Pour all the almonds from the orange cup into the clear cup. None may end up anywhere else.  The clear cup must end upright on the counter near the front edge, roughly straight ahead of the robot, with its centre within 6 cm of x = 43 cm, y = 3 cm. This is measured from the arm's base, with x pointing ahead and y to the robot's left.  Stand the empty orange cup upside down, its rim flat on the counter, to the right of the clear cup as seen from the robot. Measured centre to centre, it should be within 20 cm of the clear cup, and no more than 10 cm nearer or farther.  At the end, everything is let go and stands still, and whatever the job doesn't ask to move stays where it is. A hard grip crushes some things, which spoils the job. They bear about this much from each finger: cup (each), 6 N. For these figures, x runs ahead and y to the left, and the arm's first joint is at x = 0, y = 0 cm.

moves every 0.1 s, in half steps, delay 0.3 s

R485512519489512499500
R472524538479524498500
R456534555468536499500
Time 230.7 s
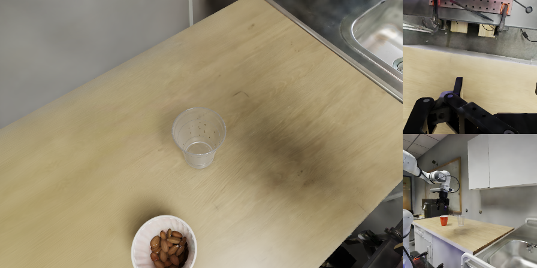C563 R563580263514598488432500427088e639501193

R445536571462542499500
R439536580460544500500
R437534582460544498500
R439530580459544496500
R440526577459544496500
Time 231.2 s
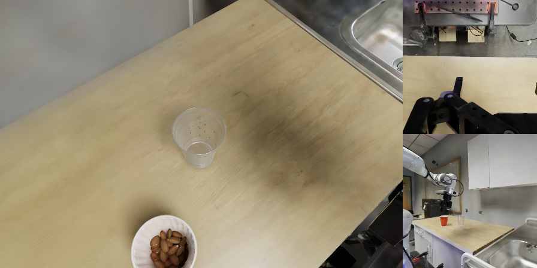C563 R558587272508595469418488443088e629499205

R441522575459542496500
R443520574459542496500
R443520574459542496500
R443520574458542494500
R442520576458542494500
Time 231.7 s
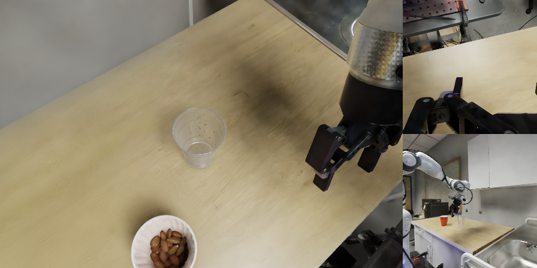C563 R549594283498586449407479468088e615500224

R442520576459542496500
R440520577459540496500
R442520576457540496500
R440520577457540496500
R440520577460540498500
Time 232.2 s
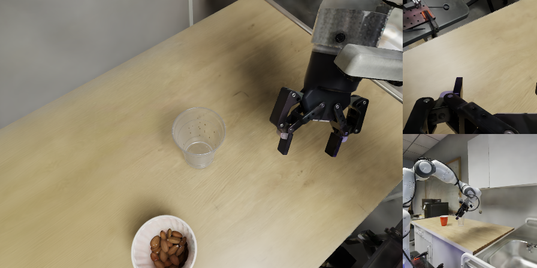C563 R539602296480570432403476503088e603509246

R439520575460540498500
R439520573460538498500
R438518571459538496500
R436518570459538496500
R453508550470526497500
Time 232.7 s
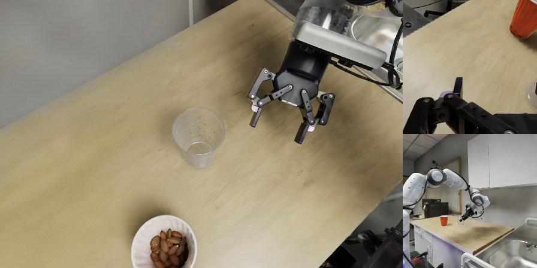C563 R529607307463555425407480532088e598520260

R455506543472522498500
R455502537473522500500
R454498535473522500500
R469494528479516500500
R472496525483514499500
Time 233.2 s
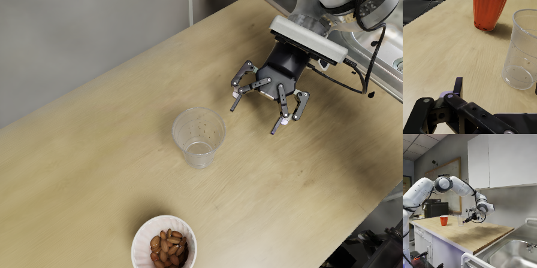C563 R519613317447540426417490554088e596531270

R472494523484512501500
R470492520485512500500
R472494519485512500500
R474496518487512500500
R475496520489512499500
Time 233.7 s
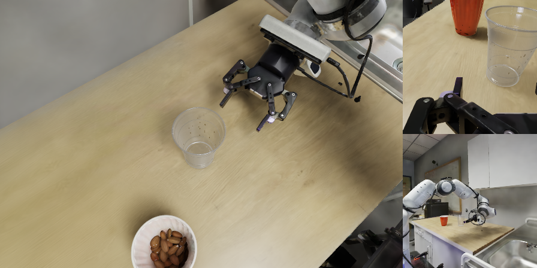C563 R514615319440533427422495562088e595535273

R475498522489512499500
R477496522489510499500
R481496519492508500500
R486494517496506499500
R488492514
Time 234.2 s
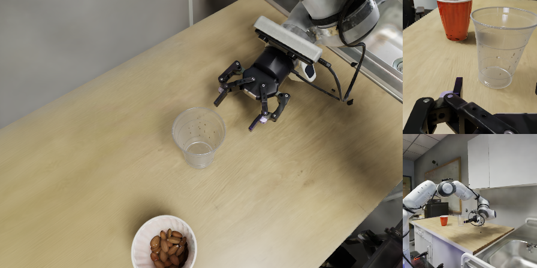C563 R511615320437530429425499566088e595537274

R490490514
R490490514
R491490513
R493492511
R496496507
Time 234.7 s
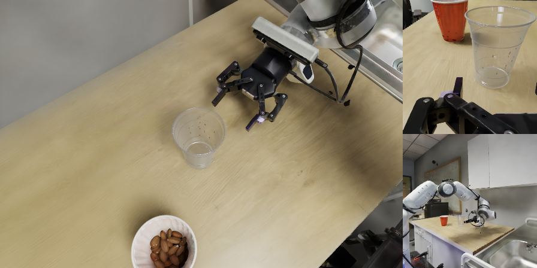C563 R511616321436529429426500567088e595538275

R497500505
hold
hold
hold
hold
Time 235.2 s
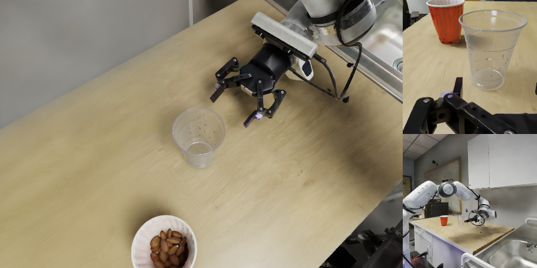C563 R510615322435529430427500568088e595538275

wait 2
R486516483
R473534466502500499500
R458548450503500497500
R450556438505500496500
R450548432507498496500
R454540433510498497500
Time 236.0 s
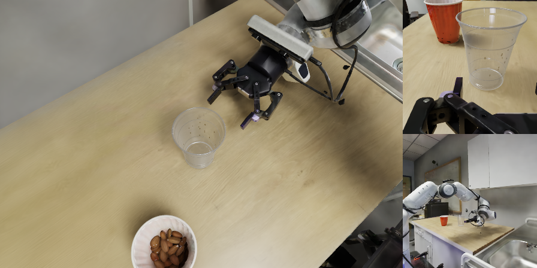C563 R507618321435529430427501568088e594539275

R465526442508500498500
R475514447506500500500
R484504455
R489498457
R492494461504502501494
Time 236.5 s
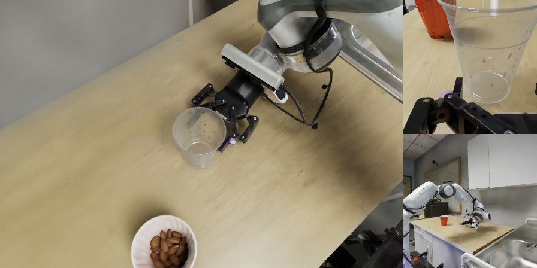C563 R496626311437532430426502567088e589539272

R492494461504500501494
R498478467499500509495
R502462472490500516500
R510444478485502519500
R517428482482500522500
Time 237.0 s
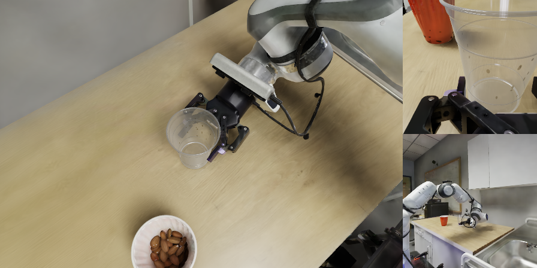C563 R491625306436530429426502568082e588538271

R520416483486500517500
R518408484493498512500
R516428483498498507500
R513450479
R512470478
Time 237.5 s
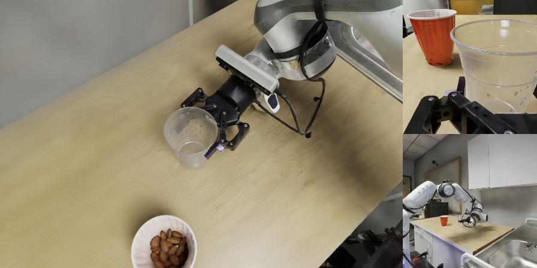C563 R491614307433518428427500568082e590537271

R513486475
R516492476
R515492481
R510492486
R506494494
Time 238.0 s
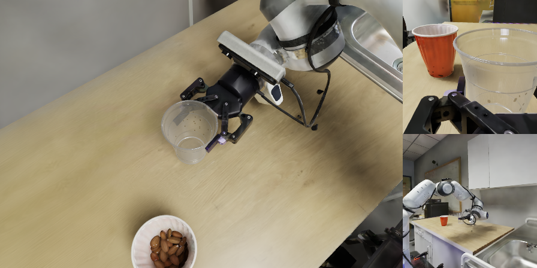C563 R492609305433517428427500568082e591534270

R504496499
hold
R501504504
R501504504
R499504504
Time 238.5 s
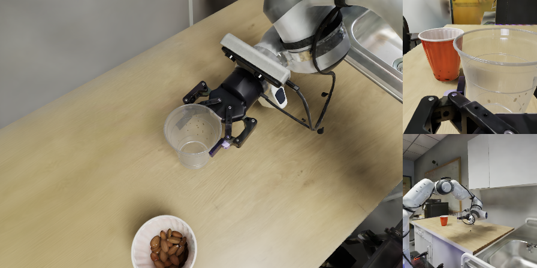C563 R493608304433517428427501568082e592532269

R499504502
R497502503
R496502501
R496502501
R496504501
R524502490
R552500480
R564500476
R582494468499502498500
R593490461
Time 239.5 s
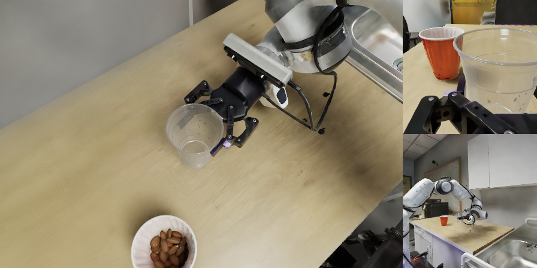C563 R494609304433517428427500568082e593531268

R593488457
R596488452
R599490449503500497500
R594492450
R595492450
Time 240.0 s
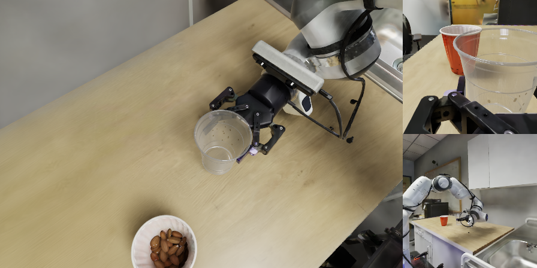C563 R510609299431516429428500569082e598524265

R597494449
R592494453503500497500
R594498452
R596500452
R590502451
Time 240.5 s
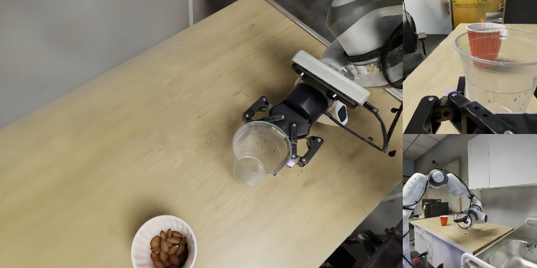C563 R526609293431516430429500570082e604518260

R586508455501500498500
R579514457
R562512464
R544514472
R527516479
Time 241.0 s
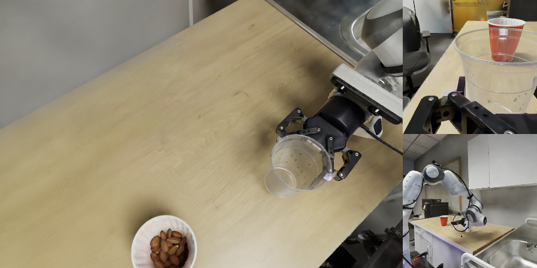C563 R540611288429517431430500572082e609514257

R516520483503496497500
R511524488503496495500
R510532491506496492500
R509538495509496489500
R509540495511496488500
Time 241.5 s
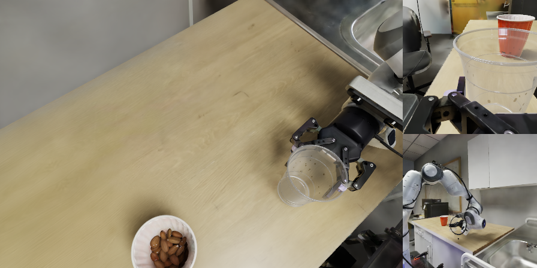C563 R544613285429516432431500572082e610513256

R506538494512496486506
R505538494512494486506
R504534493512494486505
R504530493511494488500
R506524492509496489500
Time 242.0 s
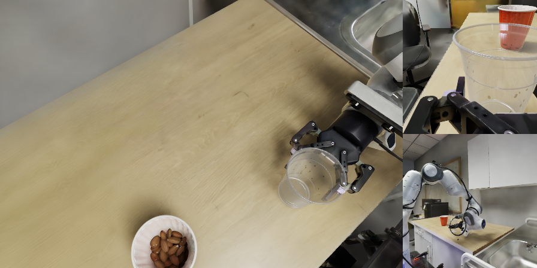C563 R544617285429521433431500572089e610513256

R506518494508496491500
R508514493506496492500
R508510493506496494500
R508510493506496494500
R508510493506496494500
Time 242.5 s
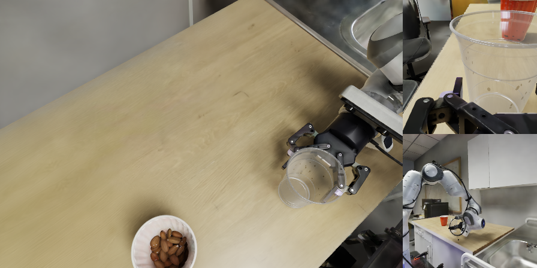C563 R544620285430524433431500572088e609513256

R505506494505496494500
R503502495
R499500496
hold
hold
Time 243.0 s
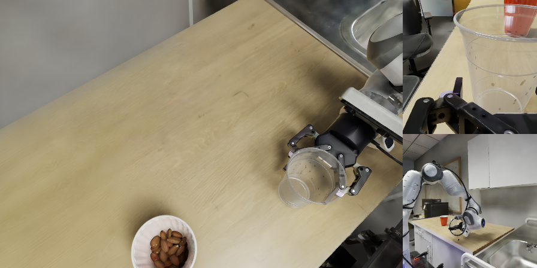C563 R545621285432528432429500571088e609513255

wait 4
R520496523
R537492545
R552488568
R559484582
R525488589495494504500
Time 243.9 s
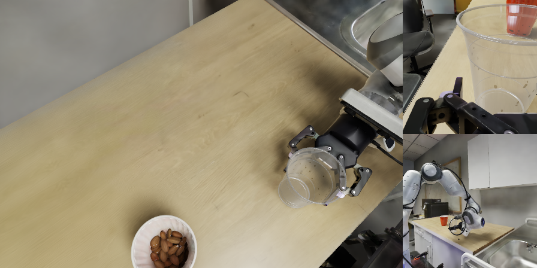C563 R547621286433530432429500571088e610513256

R490498591495490504500
R459508590492484502500
R433512573492480502500
R418514561492478502500
R409512551492478502500
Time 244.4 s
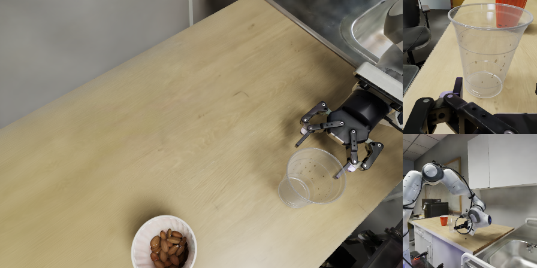C563 R549618301433531433429499570088e610517261

R430510538492484502500
R429504522492486502500
R425500508492486502500
R414494499493486504500
R429494499493488504500
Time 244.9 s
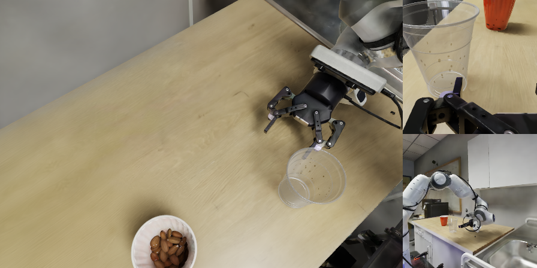C563 R536620307440532427422500563088e604524268

R428494489493488504500
R425494481493488504500
R418492473491488505500
R433496479492490502500
R433496472492490502500
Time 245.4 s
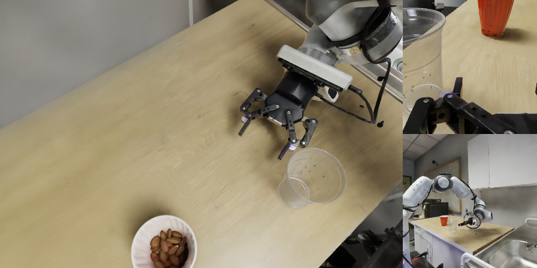C563 R523619303446532422418500557088e599528269

R432498469494490502500
R423496461495488504500
R437500471495492504500
R435500466497492503500
R434500462496492501500
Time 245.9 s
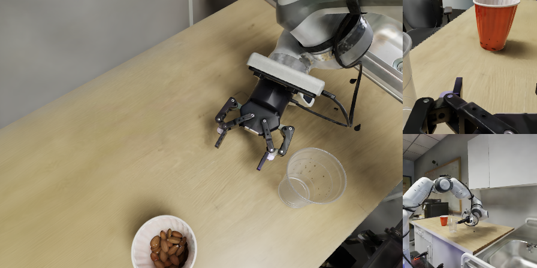C563 R511616295452530418414500550088e594529267

R430500457494490502500
R439500464496492501500
R446502466496494501500
R454504472496496501500
R459502477495496504500
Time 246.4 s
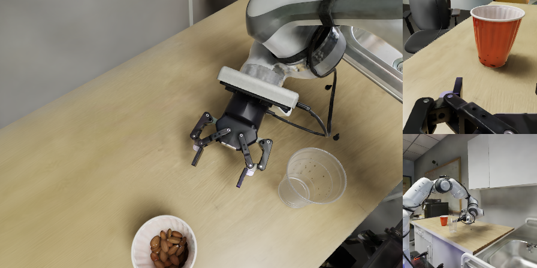C563 R501615285458530414410500544088e590529265

R464502480495496504500
R468502485
R470504490
R472504492496500501500
R473504494
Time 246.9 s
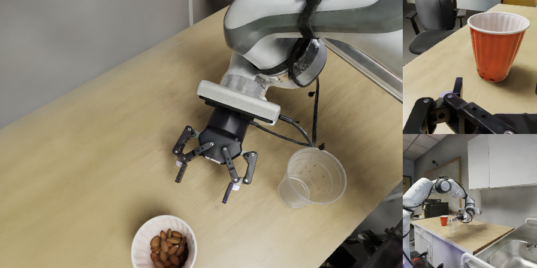C563 R495614278462530412408500540088e587529263

R474504491496500501500
R474502491
R477502494
R481502500
R485502505
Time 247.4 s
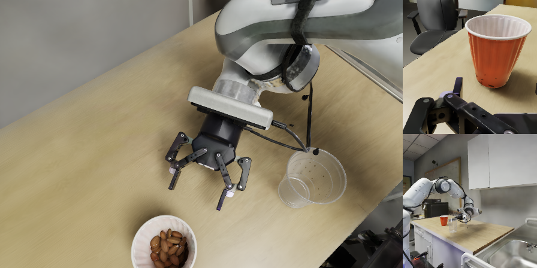C563 R493614275464530412408500538088e586529263

R485502507
R485502507
R487504506
R492506507
R495506504
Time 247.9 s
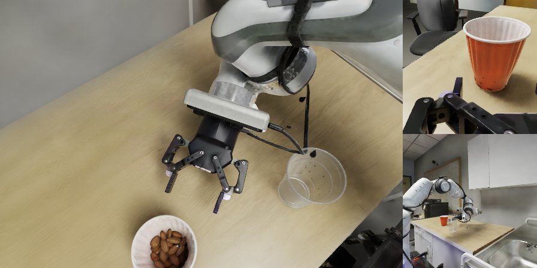C563 R492614275463530412408500539088e585529263

R497504503
hold
hold
R504496499
R506496498
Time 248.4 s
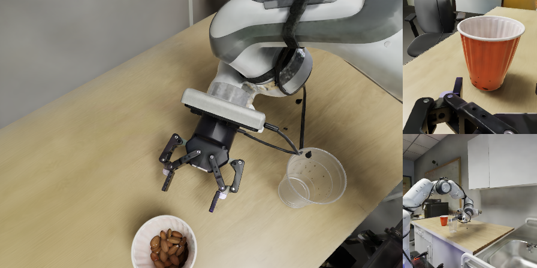C563 R490615276462529412408500540088e585531263

R506496498
R506496498
R505496496
R503496497
R501498498
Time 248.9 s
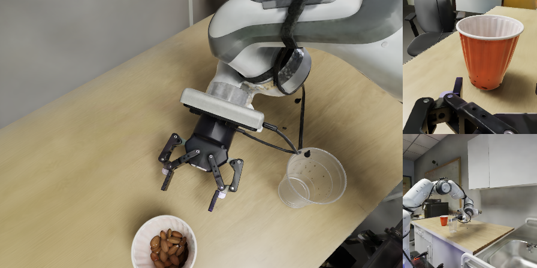C563 R490615276462529412408500539088e584531263

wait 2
R493518477502498499500
R485538457
R485540457504498499500
R477552444508500498500
R472556435510502499500
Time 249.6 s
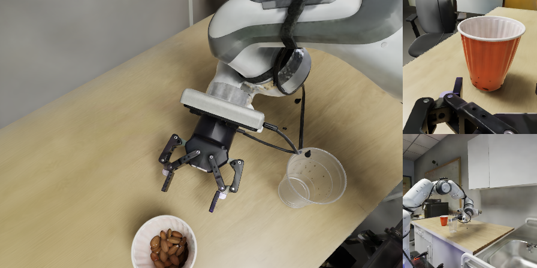C563 R490616273464528411407501538088e583531262

R478546448509502501500
R479538446507502502500
R480528448507504502500
R482520449507504504500
R484514448506504505500
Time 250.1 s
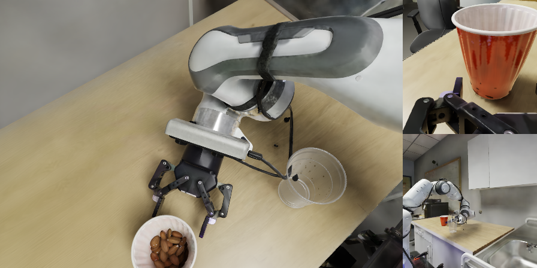C563 R485623264466531411407503537088e580531260

R488508454506504505493
R491504457505504503493
R495488470496504507495
R500470481486504510500
R503452491481504514500
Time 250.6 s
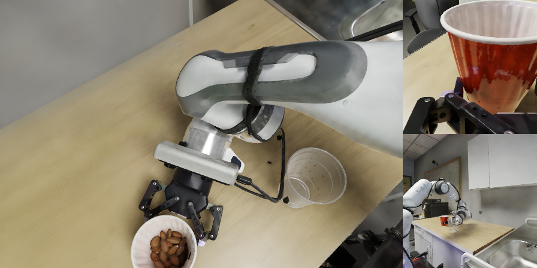C563 R481625256466531411407503537081e578530258

R508436493478502515500
R510424497483502512500
R508416498490502509500
R505432496495500506500
R505452494
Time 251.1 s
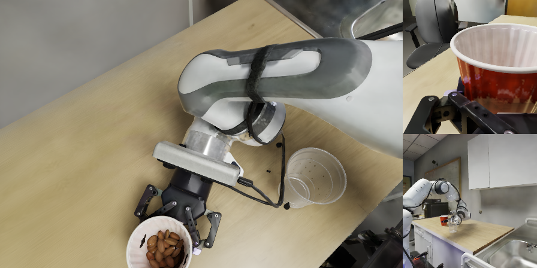C563 R481616254463519409408502538082e580529257

R504474493
R506488492
R506494492
R506496494
R505498496
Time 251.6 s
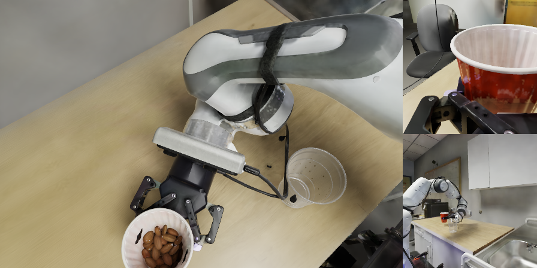C563 R480609254463518409407500538082e582527257

R504498499
hold
hold
hold
hold
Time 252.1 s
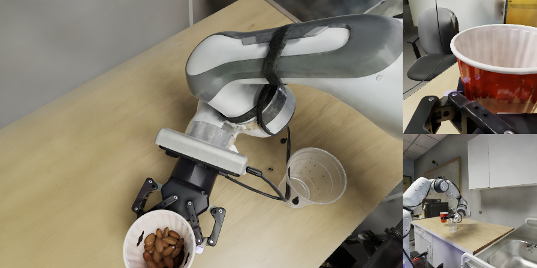C563 R481608253463516409407501538082e583527257

R498506501
R498506501
R498506501
R498504501
hold
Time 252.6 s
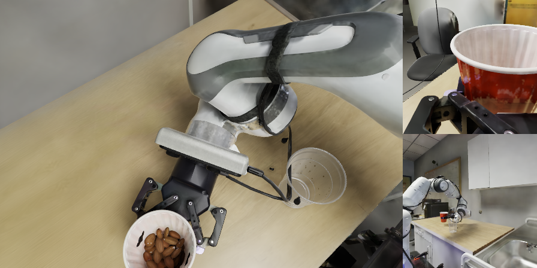C563 R481608253462517409408501538082e583526257

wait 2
R515488522502502499500
R531476545502504499500
R535470552
R545464566502506499500
R553462570500506500500
R554464567
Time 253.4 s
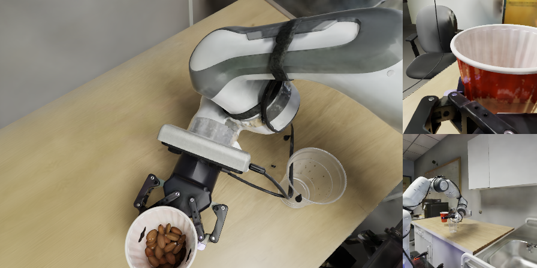C563 R483607257461519410408500540082e585525257

R557466570498504501500
R558468572498504501500
R553470570499502502500
R554472573505502511500
R555472577511502522500
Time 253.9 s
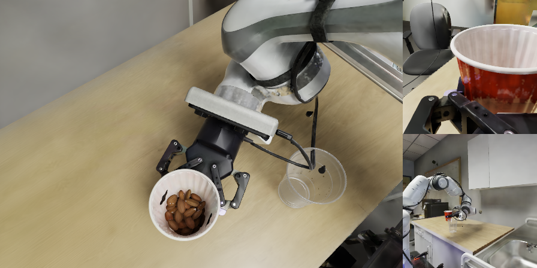C563 R491603270456521413411500545082e590523259

R551476570512502526500
R553474571516500531500
R556476573517500535500
R552478566516500533500
R555476569516500533500
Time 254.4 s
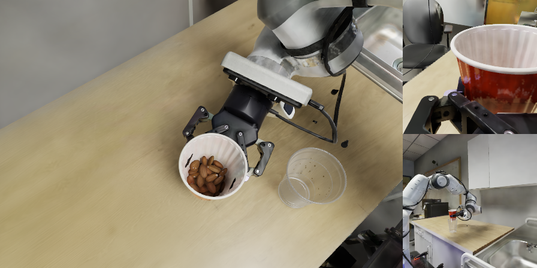C563 R500599284450522417414489549082e595522261

R556476566518500532500
R552476561518500530500
R541480544511498524500
R536480535510498520500
R532482528510496518500
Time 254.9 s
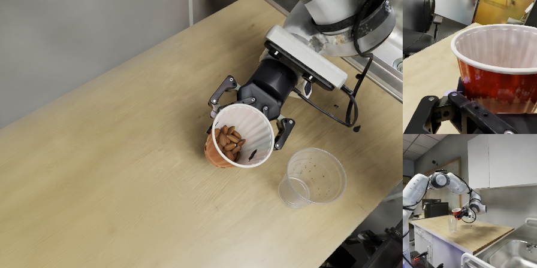C563 R509597297442522421419468550082e600521263

R531482526510496518500
R529482525507496517500
R528484523507496515500
R525484520507496515500
R524486518504496513500
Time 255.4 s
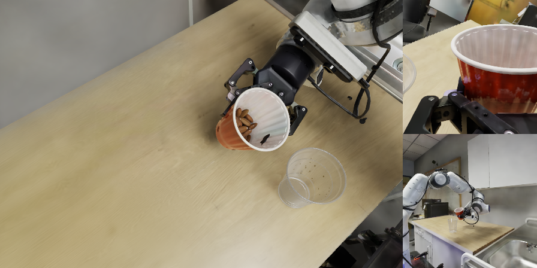C563 R515595303439522424424458549082e603521264

R524486516504496513500
R522484516504496513500
R519486515504496511500
R516486510503496510500
R512488507502496508500
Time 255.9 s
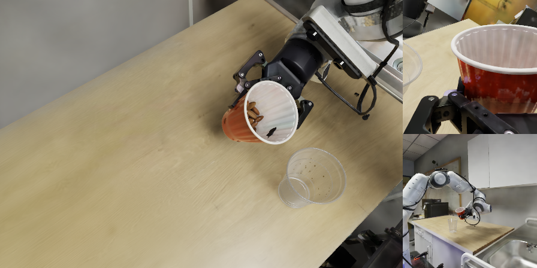C563 R517594305437522425426454548082e604521264

R509488503500496508500
R509488503500496506500
R509490503500496506500
R507492504500496506500
R504496505
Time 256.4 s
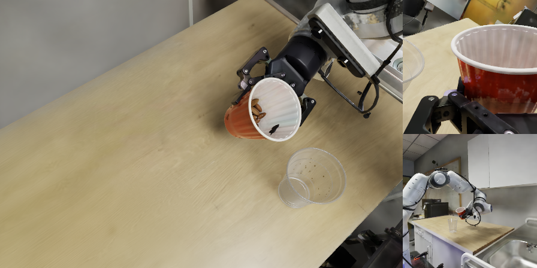C563 R518593306437521425427452548082e605521264

R499500504
R497502503
R495504504
R495506504
R496504501
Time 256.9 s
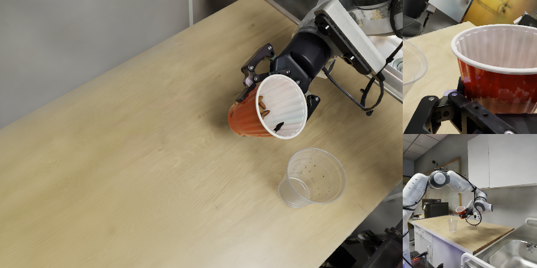C563 R520592307438520424427450546082e605521265

R496502501
hold
R498498499
R498496499
hold
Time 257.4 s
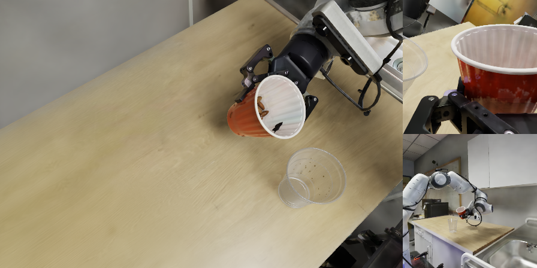C563 R519593307438520424427450546082e604522265

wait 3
R501494498508500512500
R503488495518500526500
R505482490524502539500
R508480485528502544500
R514480479529504546500
R519484473531504545500
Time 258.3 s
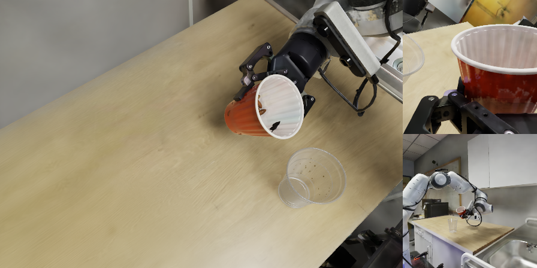C563 R518591307436517425434437541082e605521265

R521486466531504545500
R520488464531504545500
R519488461531506545500
R521490458531506547500
R520490456531506547500
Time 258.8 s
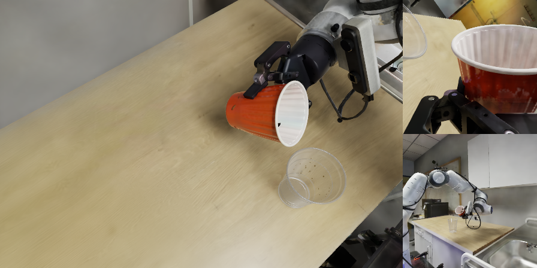C563 R521589305432511427457414527082e607519263

R520488456531504545500
R518486457529504546500
R516482457529504546500
R515482460527504542500
R516484464524504539500
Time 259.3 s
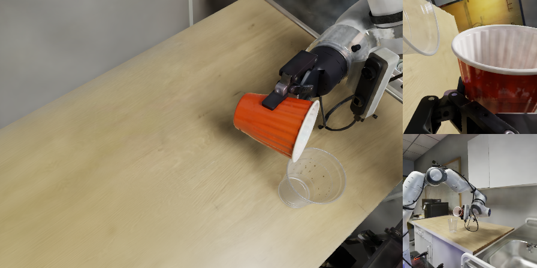C563 R523587300429504430485402510082e609516260

R517484468520502531500
R516486470519502528500
R515488473516502524500
R513488473515502521500
R513488475512502519500
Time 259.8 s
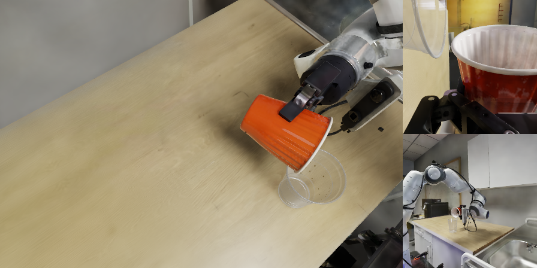C563 R525585297429498430507400496082e611515259

R513488475512504519500
R514488477512504517500
R514488477512504517500
R514490477512502517500
R513490475512502517500
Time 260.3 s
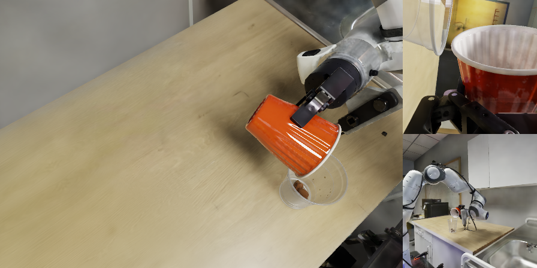C563 R527584295429495430518402489082e612514259

R515490474512502517500
R515490474512502517500
R517492474512502517500
R518492476512502517500
R518494476512502517500
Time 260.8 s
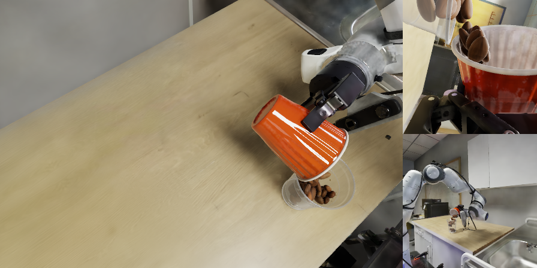C563 R529583294430492429529406482082e612514258

R519494473512502517500
R519494473512502517500
R519496473513502515500
R519496473513502515500
R518496471513502515500
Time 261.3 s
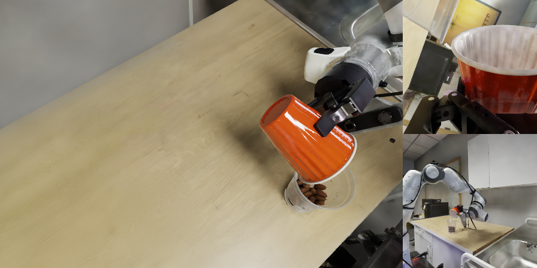C563 R532581292431488429540412476082e613514258

R522496470514500517500
R524496468516500518500
R527496466520500523500
R533498463521500527500
R536496460525500532500
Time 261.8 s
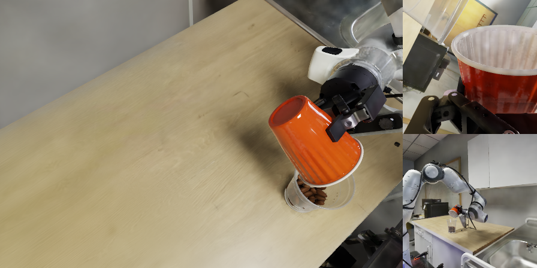C563 R534580291431485429549418470082e614514258

R538496459528498535500
R529498464523498526500
R525498467523498526500
R524498468523498526500
R525498467521498527500
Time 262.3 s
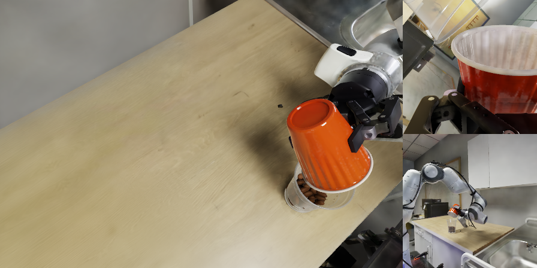C563 R539578288434480427565435459082e615514258

R520502471516498518500
R522498470520500523500
R526494469525500532500
R522496470520498525500
R517500474513498515500
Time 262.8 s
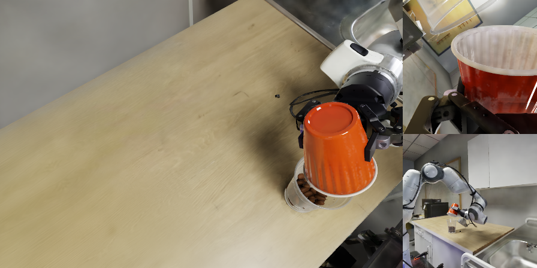C563 R541577286437479425573449453082e616514258

R512504478508498506500
R508504479505498503500
R509506481
R509506481
R507504483
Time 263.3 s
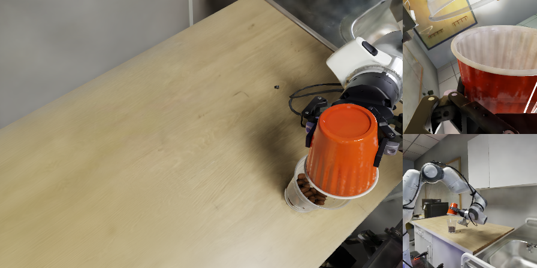C563 R543576285439477424577461450082e617513258

R505502488
R502500493
hold
hold
R496504501
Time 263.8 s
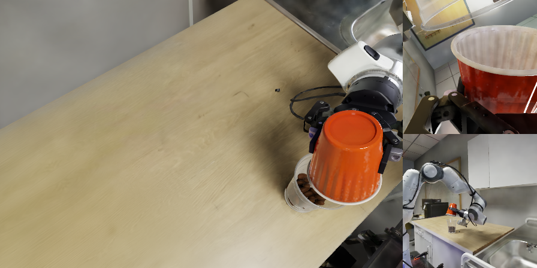C563 R544576282440477423578462451082e617513258

R496506501
R496506501
R496504501
hold
hold
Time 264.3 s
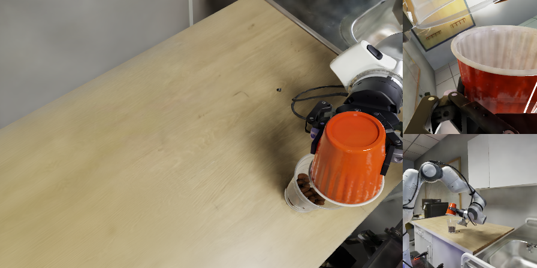C563 R544576282440478423578462450082e617512257

hold
R518500524511500501500
R539498546519500500500
R547496557521500502500
R559500570525502501500
R564508572528500502500
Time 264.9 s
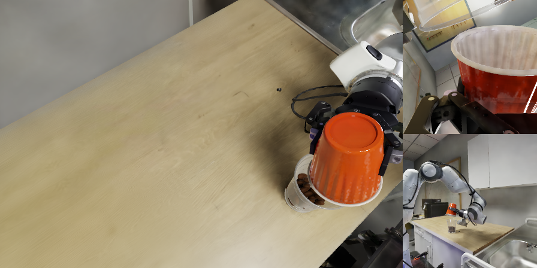C563 R546577284440482422578464448082e618512257

R566514572528498502500
R565530568528498502500
R562548565526498503500
R556558560524498503500
R547576552526498503500
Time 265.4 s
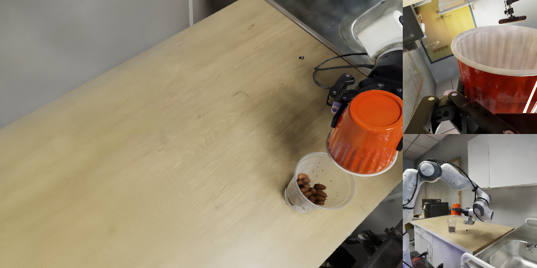C563 R556578294438496422576473441082e621513258

R541588546526498504500
R535590537526496504500
R528594531526496503500
R525596528526498503500
R522594525526498503500
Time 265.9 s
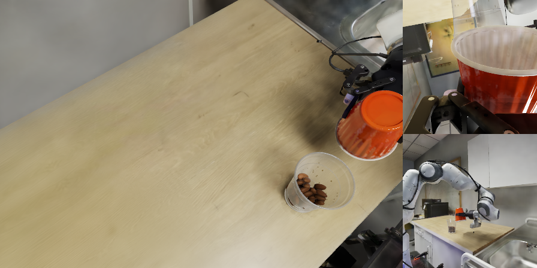C563 R565591301437510423576485437082e623515261

R519590521524498503500
R515582516521500502500
R510568512518500503500
R513552515511500501500
R518538517508498498500
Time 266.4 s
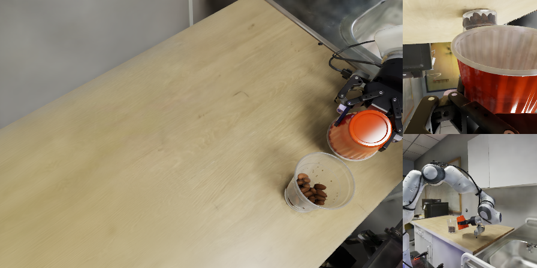C563 R569608305438524426576497435082e623518264

R515526516
R516522518
R515522521502498499500
R514522525502498499500e511520522
R511520522e513520521
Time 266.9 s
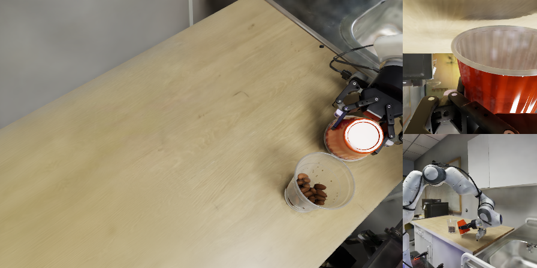C563 R571613306438528427576500435082e624519265

R511518522500498500500
R511518522499498498500
R511520524
R509518522499498498500
R504516520
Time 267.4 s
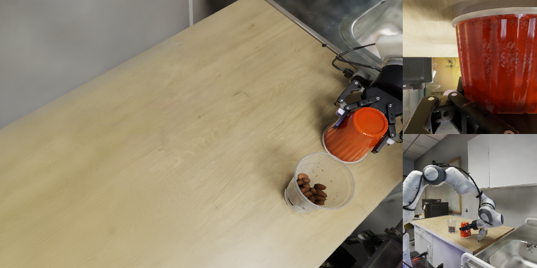C563 R574615308438531428576500435082e625519266

R503512516
R502510514
R502510512
R502510512
R501508510
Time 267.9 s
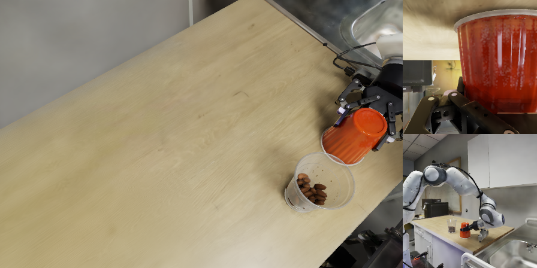C563 R574616309439532428576500435082e625521267

R500506506
hold
R500496500
R501492498
R501492498
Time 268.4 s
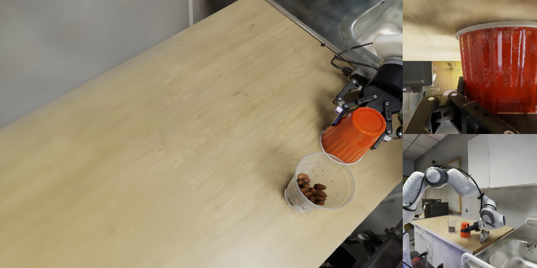C563 R574619311439532428576500435082e625522269

R501492498
R501494496
R501496498
hold
hold
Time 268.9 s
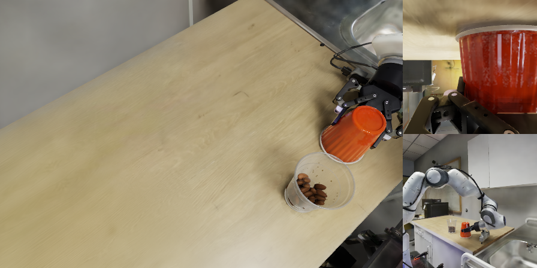C563 R574618311439531427577500436082e625523269

R502498501502502499506
R506496505502500499506
R519484521502500499505
R532470536
R543446552
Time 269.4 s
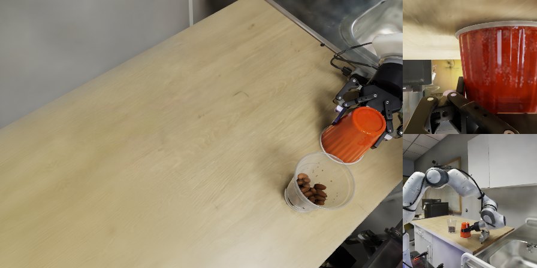C563 R575618311439531427577500436088e626523269

R551430564
R549414562
R543408558
R527438540
R512470526
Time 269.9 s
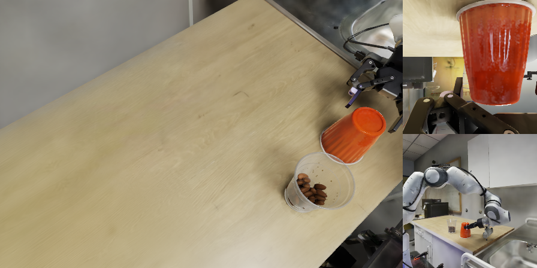C563 R583604320439532428576500435088e628523269

R500496513
R496508507
R495510506
R495510506
R495508506
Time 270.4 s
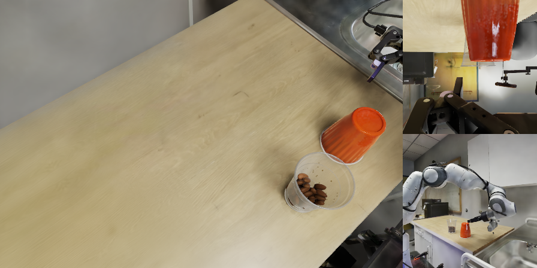C563 R586597323439532428576500435088e630523269

R495504506
R497502505
hold
hold
hold
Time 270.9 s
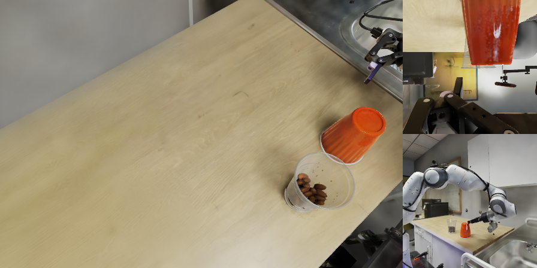C563 R585599323440532427577499436088e630524270

hold
hold
hold
hold
hold
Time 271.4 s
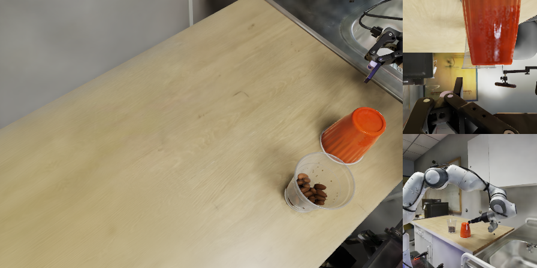C563 R585599324439532427577499436088e629524270

hold
hold
hold
hold
hold
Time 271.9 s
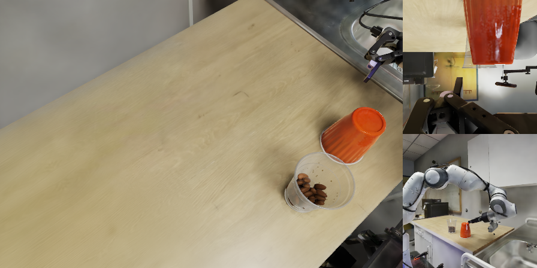C563 R585599324439532427577500436088e629524270

hold
hold
hold
hold
hold
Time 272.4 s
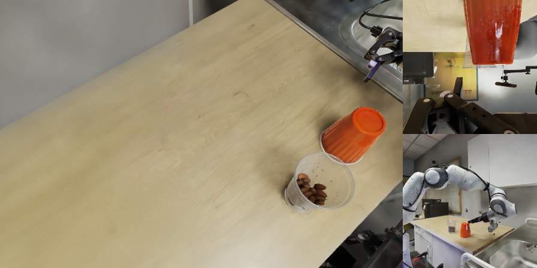C563 R585599324439532427577500436088e629524270

hold
hold
hold
hold
hold
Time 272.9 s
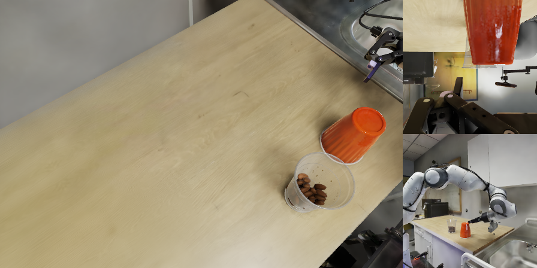C563 R585599324439532427577500436088e629524270

done
